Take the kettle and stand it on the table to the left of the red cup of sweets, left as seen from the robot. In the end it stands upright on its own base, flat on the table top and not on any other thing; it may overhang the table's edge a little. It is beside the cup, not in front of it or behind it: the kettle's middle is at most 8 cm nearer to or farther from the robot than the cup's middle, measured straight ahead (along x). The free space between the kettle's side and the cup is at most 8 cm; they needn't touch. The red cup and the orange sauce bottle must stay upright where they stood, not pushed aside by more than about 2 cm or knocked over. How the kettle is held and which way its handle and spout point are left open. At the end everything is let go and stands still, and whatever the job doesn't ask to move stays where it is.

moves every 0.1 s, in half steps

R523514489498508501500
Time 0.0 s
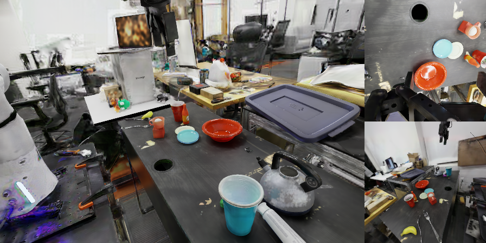C526 R491517396502597526458477588087e373440351

R549528476497516499500
R547528477497516499500
R560536472496524500500
R570538469494530501500
R576536468494532501500
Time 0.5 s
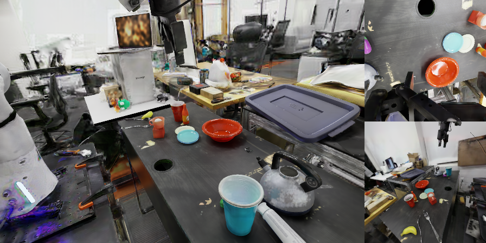C526 R499524392506597524468479592087e378439354

R583538464492538502500
R590540460491542501500
R576530468491536501500
R578532467491538501500
R582534462489542502500
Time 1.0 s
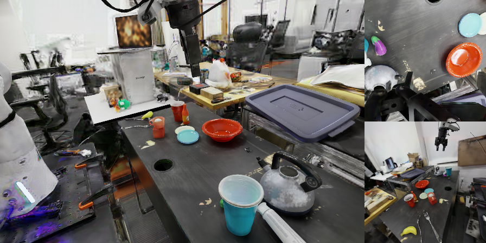C526 R511531387510598519490482598087e388439359

R565524469491534501500
R569528464489536502500
R574530464488542500500
R583534459488548500500
R588540456487552501500
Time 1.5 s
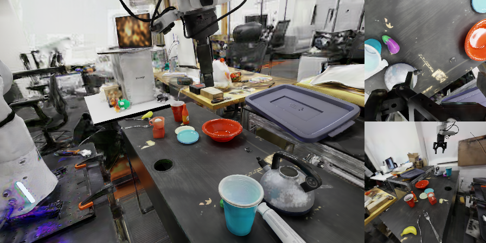C526 R520537382513598513512485598087e396439362

R591542457487554501500
R592544456487554501500
R594544455486554499500
R594544455486554499500
R596546454486554499500
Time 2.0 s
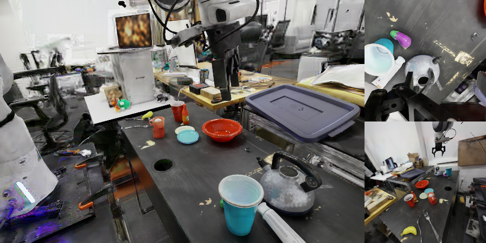C526 R535546374515599501547491588087e411444368

R596546454487554501500
R597548453487552501500
R599550452487552501500
R579538461488540500500
R575540461488536503500
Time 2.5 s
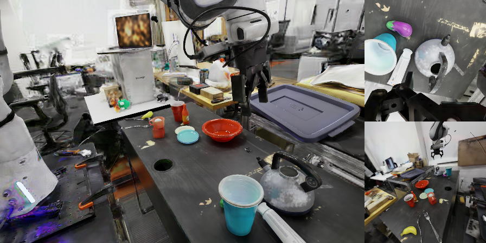C526 R548556368515599492571495570087e426452373

R575542461489536502500
R568538463489534502500
R572548461490534503500
R569550464492530502500
R565550469495526503500
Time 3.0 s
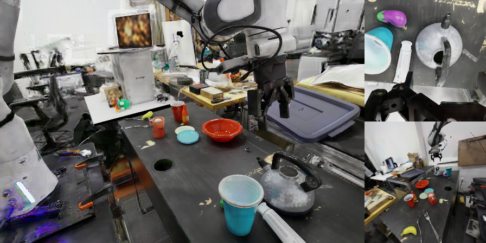C526 R559565361512598484583499556087e437461377

R558544473497524502500
R546538480497516502500
R538530485499510503500
R529524490499508503500
R524518493501506502500
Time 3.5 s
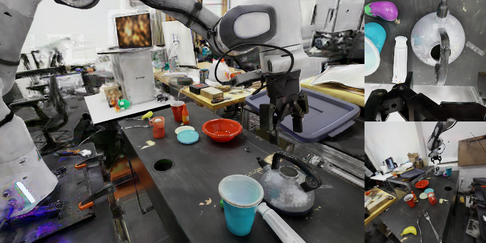C526 R565572358511598481586500551087e444469378

R519514493
R516512495
R516512495
R517512497
R515510498
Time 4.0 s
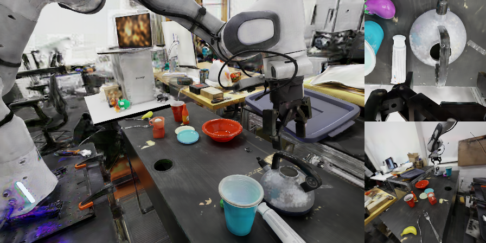C526 R566575356510598481587500550087e446472378

R513506499
R512502500
R511498503
R509498504
R506498503
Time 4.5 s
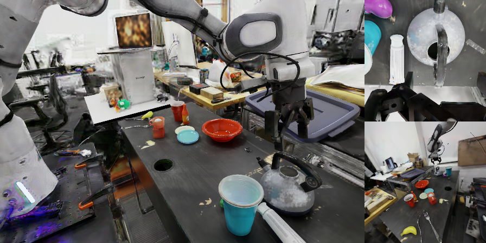C526 R568576356511598481587500549087e447473378

hold
hold
hold
hold
hold
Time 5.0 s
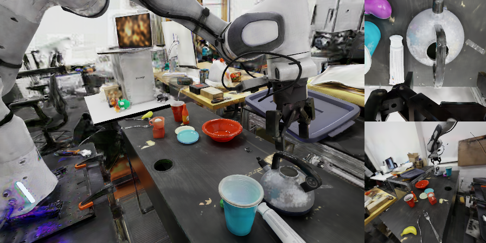C526 R568576357510598482587500549087e448474377

hold
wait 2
R499516498500498500460
R499532498500496500460
R501542497500494500460
R502540496500494500468
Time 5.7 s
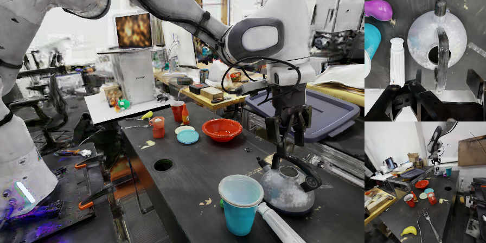C526 R567579357509598482587501549060e449475377

R505536497501494497477
R507528496500494496487
R509522495500494496500
R507520496
R507520496
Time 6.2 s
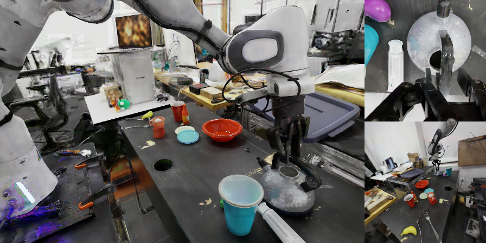C526 R567585356508598482587502550042e450477377

R507522496
R508518498
R508512498
R508506498
R509502499
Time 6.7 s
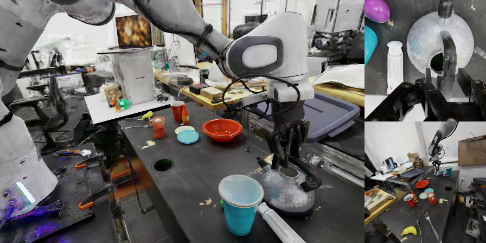C526 R568587356509598482587502550042e451479377

R509500499
R504502500
hold
hold
hold
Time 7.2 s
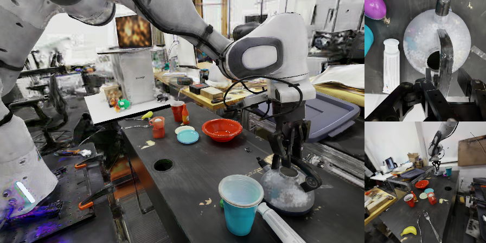C526 R569587356511598482586500551042e451479377

hold
R496500500
R496498500
hold
hold
hold
R498496501
R498496501
R498496501
R498496501
R498496501
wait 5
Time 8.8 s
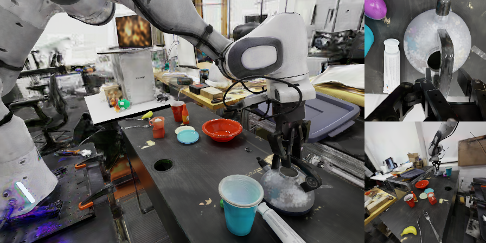C526 R569587355511598482586500551042e451479377

R498502501500500500460
R498500501500500500460
R498500501500500500462
R500500500500500500471
R501500502500500500481
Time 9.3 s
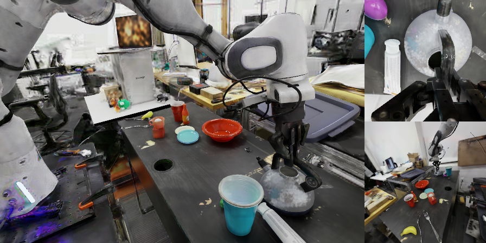C526 R568587355510598482586500551016e451478377

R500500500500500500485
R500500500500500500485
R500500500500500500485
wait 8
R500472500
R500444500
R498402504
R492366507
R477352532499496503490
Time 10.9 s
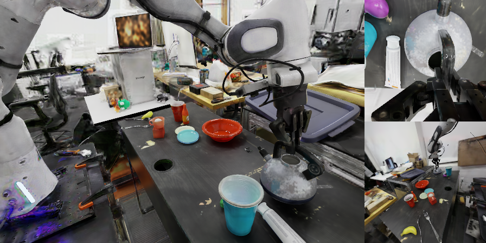C526 R569575357512598484586498551014e447473377

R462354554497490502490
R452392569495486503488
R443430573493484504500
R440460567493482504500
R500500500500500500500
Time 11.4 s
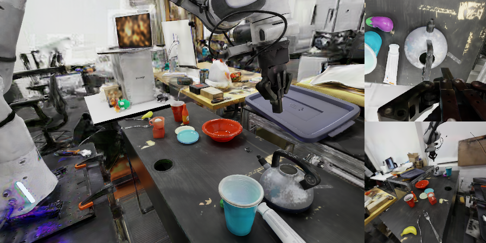C526 R562557373513598487581497559000e438462380

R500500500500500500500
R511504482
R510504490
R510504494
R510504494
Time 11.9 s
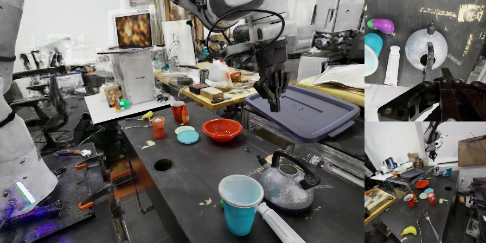C526 R562557373513598487581497559000e437462379

R515522482497504499540
R521540472496508500540
R529564458494514501540
R535578449491518501540
R537572453493520500540
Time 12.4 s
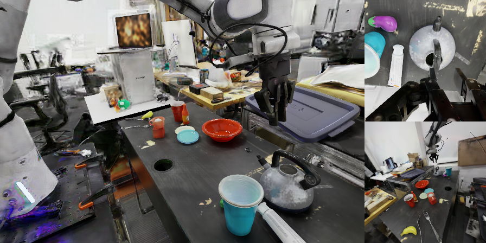C526 R563565367511598485583500555035e441465379

R541574455493516500531
R542572457495512499522
R542566457496510498513
R539564464498508497505
R535556473498506497500
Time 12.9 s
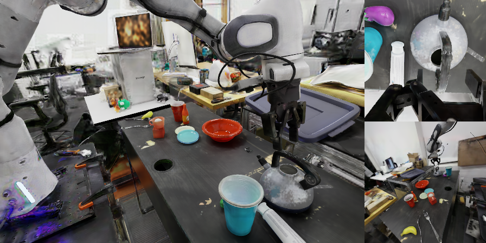C526 R566577360509598482586501551062e447473379

R531548482
R526540489
R525528495
R521522497
R521518497
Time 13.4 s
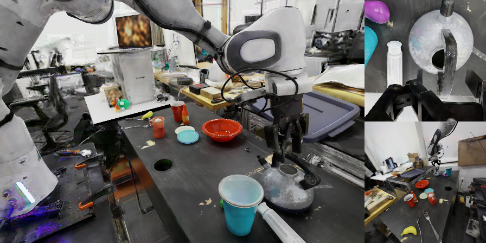C526 R568584357509598481587501550062e450477379

R520520498
R519522496
R519524496
R519522496
R520516498
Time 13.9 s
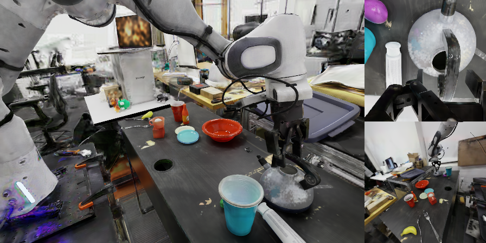C526 R568588356509598481587501550062e451479379

R518510499
R517504502
R517502502
R517502502
R514504501
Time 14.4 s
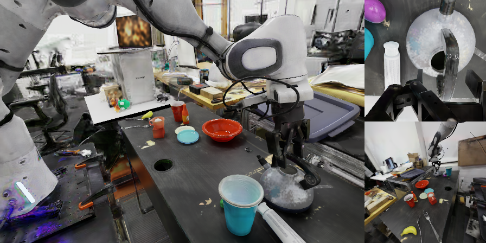C526 R569588357510598481587501550062e451480379

R513504499
R509504499
R504502500
hold
hold
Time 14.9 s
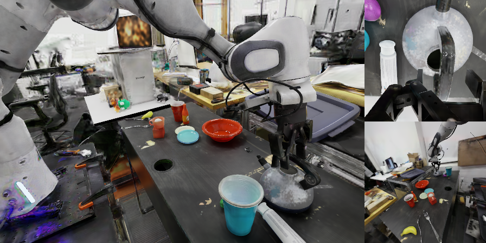C526 R571589356510598482587500550062e452482378

hold
hold
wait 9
R498498501500500500460
R498498501500500500460
R498498501500500500460
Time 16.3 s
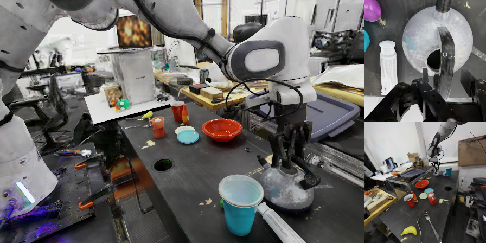C526 R570589356510598482587500550049e452482378

R498498501500500500460
R498498501500500500460
R498498501500500500470
R498498501500500500480
R498498501500500500485
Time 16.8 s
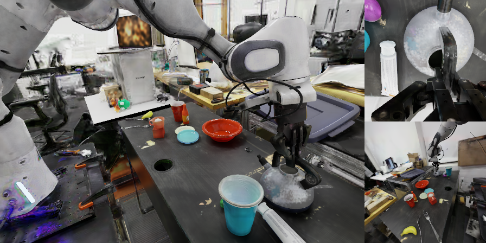C526 R570589356510598482587500550015e452481378

R498498501500500500485
R498498501500500500485
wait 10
R502474499
R502446499
R499402503
R498368504
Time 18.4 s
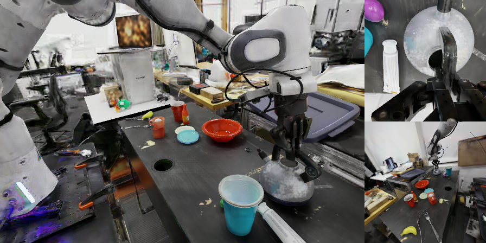C526 R570584357510598483587500549015e451479378

R482358529497494499490
R470360552496488500490
R458398568494482501490
R450432573494480501490
R448460570494480501490
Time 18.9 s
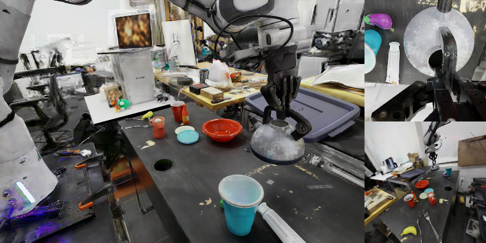C526 R566560369511598485584499554015e441466380

R461480544494484501490
R462486543493482500490
R464488546494480497490
R461488557494476497490
R472488547495480496490
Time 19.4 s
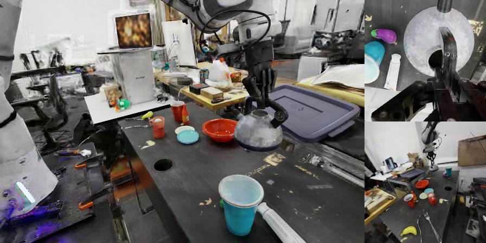C526 R556557383511598485578501563015e434460383

R471490554495476496490
R470492556497474495490
R468494565497470495490
R476494553497474495490
R475494556497472495490
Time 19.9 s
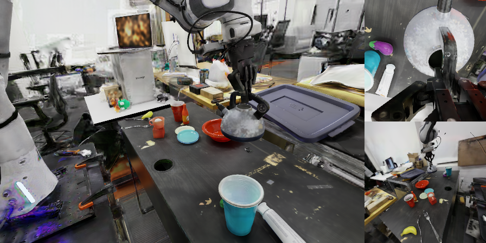C526 R549556396513598487570501572015e428455384

R474494559497470495490
R471496565497466495490
R479496551497472495490
R479494556497470495490
R477494560496468493490
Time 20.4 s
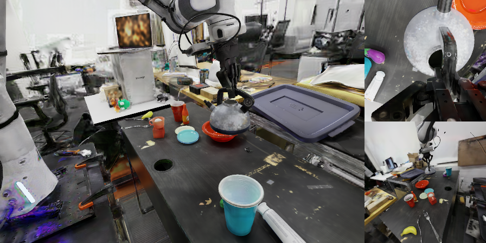C526 R541556409514598489558501581015e423453385

R473494569496464493490
R481494555497470495490
R480494558499470494490
R481494559499468494490
R476494567499464494490
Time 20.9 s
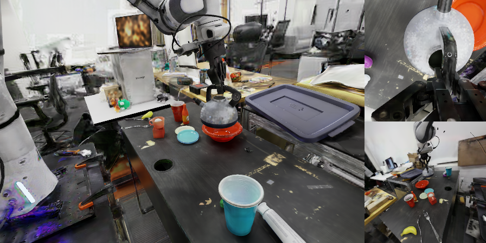C526 R535556420516598491546501589015e419451386

R483494554499470494490
R481494559498468492490
R481494562498466492490
R477494571498462492490
R485494557497470495490
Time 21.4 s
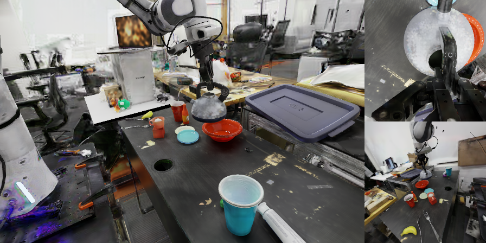C526 R526557435517598495528500596015e416449387

R484494560499468494490
R486494564499466494490
R481496571499464494490
R487496558499470494490
R486496564499470494490
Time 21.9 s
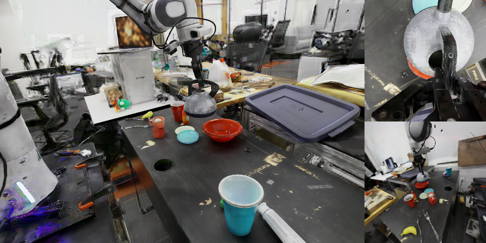C526 R520557447517598498513500599015e414449388

R485496566499468494490
R481494576499464494490
R489494562498470492490
R490494566499470491490
R490496571500470493490
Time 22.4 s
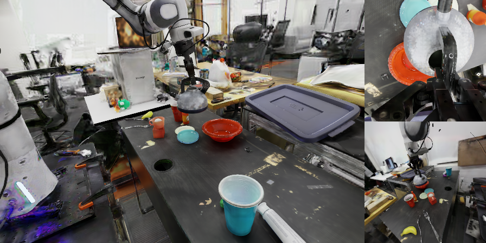C526 R511557460518598501495500600015e412449391

R486496580500466493490
R494496566499472494490
R495498572500472493490
R497498578500472493490
R494498589500470493490
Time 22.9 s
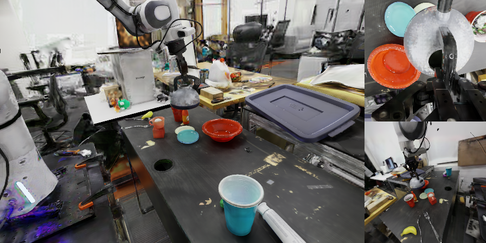C526 R504556471517598504481499598015e411449392

R503500577499474494490
R503504581499474494490
R502506584499474494490
R497506594499472494490
R502506580500476496490
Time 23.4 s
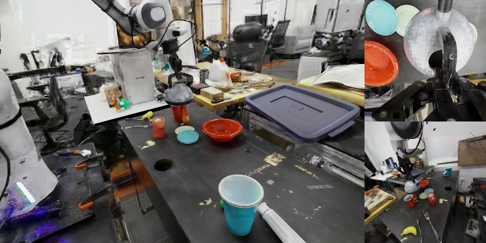C526 R497556484517598507467499594015e410450396

R501506582500478496490
R499506586498478497490
R495506595498476497490
R500506581498480497490
R498506584497480495490
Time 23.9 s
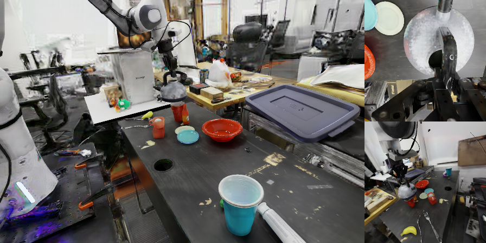C526 R489556498516598510456498590015e411453401

R497506587497480495490
R493506596497480495490
R501506582498482497490
R501508585498486497490
R501508582497490495490
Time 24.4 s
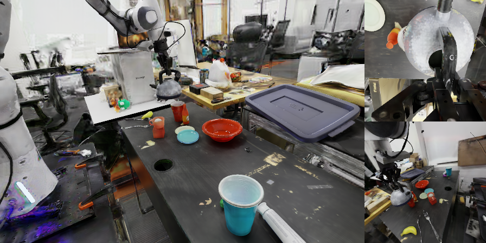C526 R483556510515598511449498586015e411456406

R501508585499492494490
R500508581499494494490
R504508571
R510508561
R517508553
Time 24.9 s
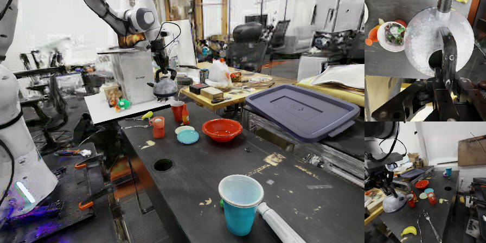C526 R477556521515598512445498583015e411460412

R520506546
R521506541
R520508539
R519508537
R517508537
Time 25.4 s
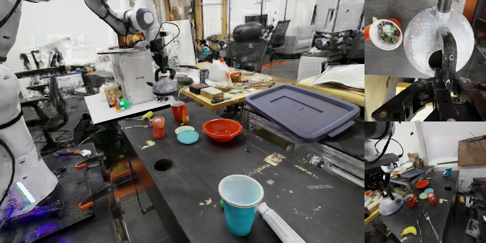C526 R475556526515598512445499583015e411463415

R519508533
R522508529
R525506523
R525506520
R527506519
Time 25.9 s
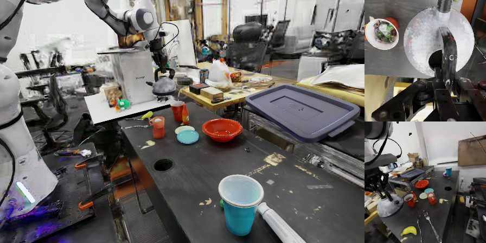C526 R475556527515598511445499584015e411464416

R526508517
R524506518
R518502515
R513496511
R509492504
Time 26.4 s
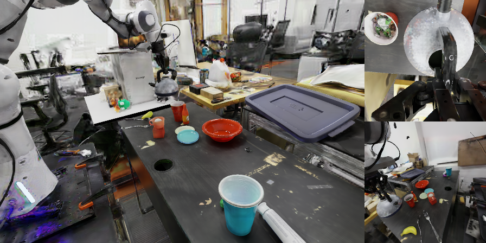C526 R477558530517598511445500584015e412467418

R504492500
R502494496
R500498496
R499500494
R497500495
R497500495
R497500495
R497500495
R497500495
R497500495
R497500495
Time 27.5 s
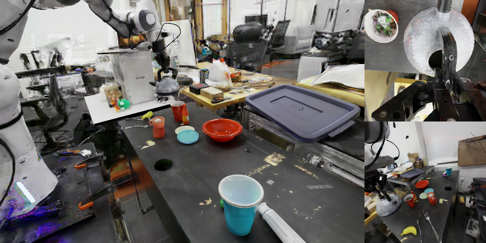C526 R478557530517598511446500584015e412467418

R497500495
R498498497
R498496497
R499496498
hold
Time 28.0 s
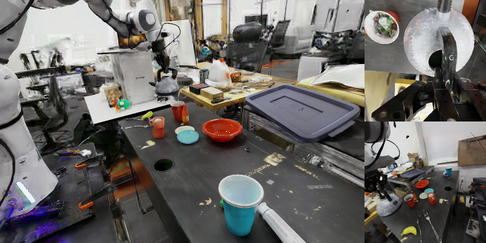C526 R478557529517598511446500584015e412467418

hold
hold
hold
hold
R506530510
R510558517
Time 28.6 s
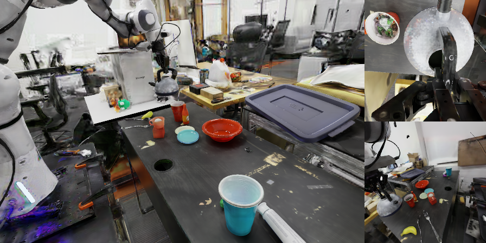C526 R478558529517598511446501584015e412467418

R511586519
R511606519
R510612517
R507582517
R507570517
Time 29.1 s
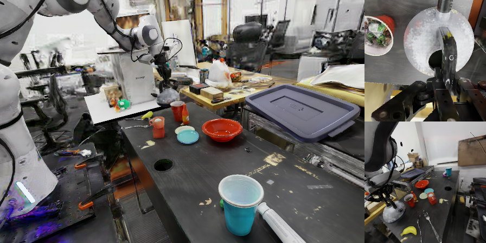C526 R478574530516598510445500583015e415473422

R506558515
R506554515
R507552512
R507542512
R507538512
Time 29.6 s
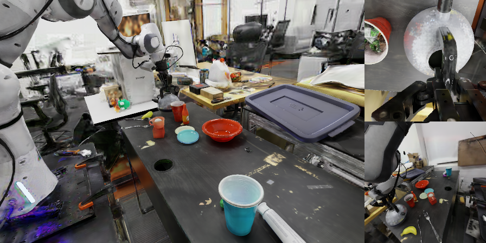C526 R478582530516598511444500583015e416476424

R505532513
R505530513
R505530513
R504530511
R504530511
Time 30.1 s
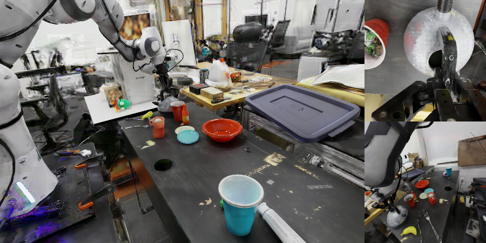C526 R478586530516598511444500583015e416478425

R504528511
R504522511
R506516510
R507512512
R507510512
R505510513
R505510513
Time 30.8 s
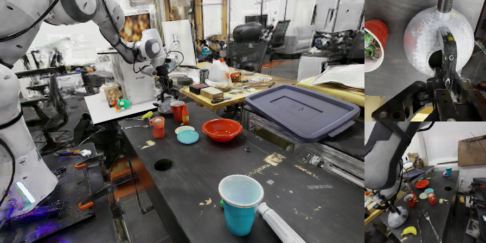C526 R478588530516598511445500583015e416479425

R504510511
R504506511
R503504510
R502500508
R502500503
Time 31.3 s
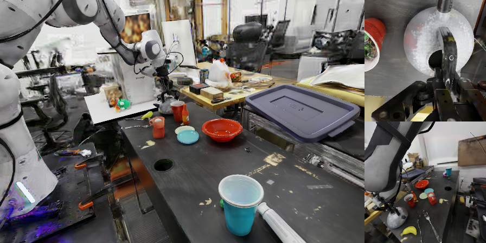C526 R479589532517598511445500584015e416480426

hold
hold
hold
hold
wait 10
R498500497498500501540
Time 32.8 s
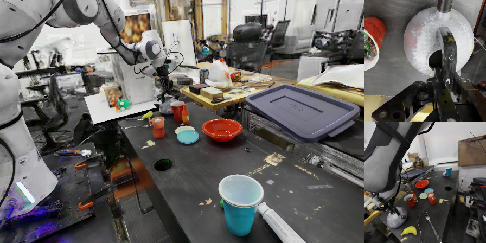C526 R479589532518598511445500584016e416481426

R499498498498500501540
R499498498500500500540
R498496501501500502540
R497488499501500502540
R496480500501500502540
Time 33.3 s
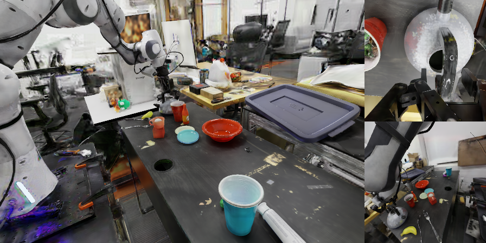C526 R479589531517598510446501584057e416480426

R490450494501500502535
R483422491501500502525
R476396486501500502517
R468380481501500502508
R468412481
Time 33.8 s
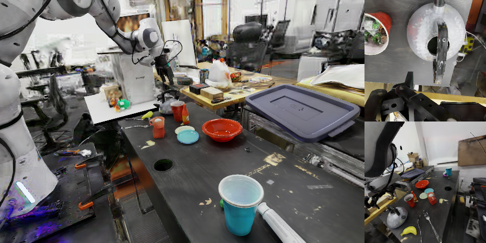C526 R479576532518598511446501584087e414475423

R472450479
R477488484
R480508486
R483514491
R485510495
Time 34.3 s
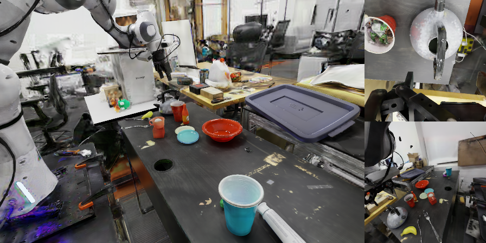C526 R477569529518598510446502584087e413470421

R487504498
R491498501
R495494503
R497494502
hold
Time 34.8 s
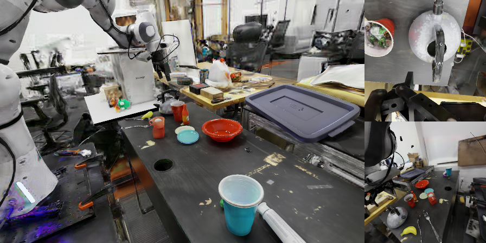C526 R475569529517598511446500584087e412469420

hold
hold
R503504501
R503502501
hold
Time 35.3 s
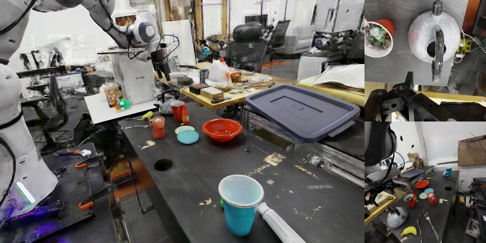C526 R475569529517598511446500584087e412469420

hold
hold
hold
hold
hold
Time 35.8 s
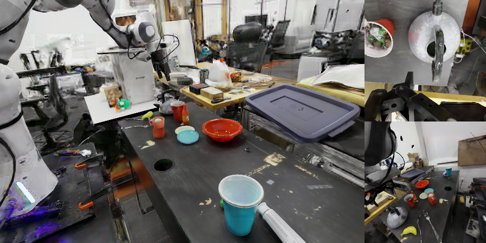C526 R475569529517598511446500584087e412469420

hold
hold
hold
hold
hold
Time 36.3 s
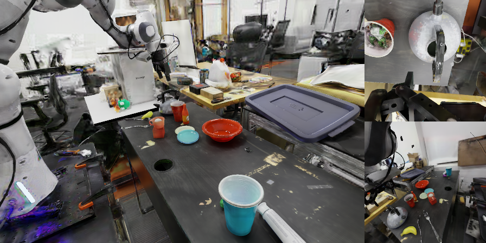C526 R475569529517598511446500584087e412469420

done
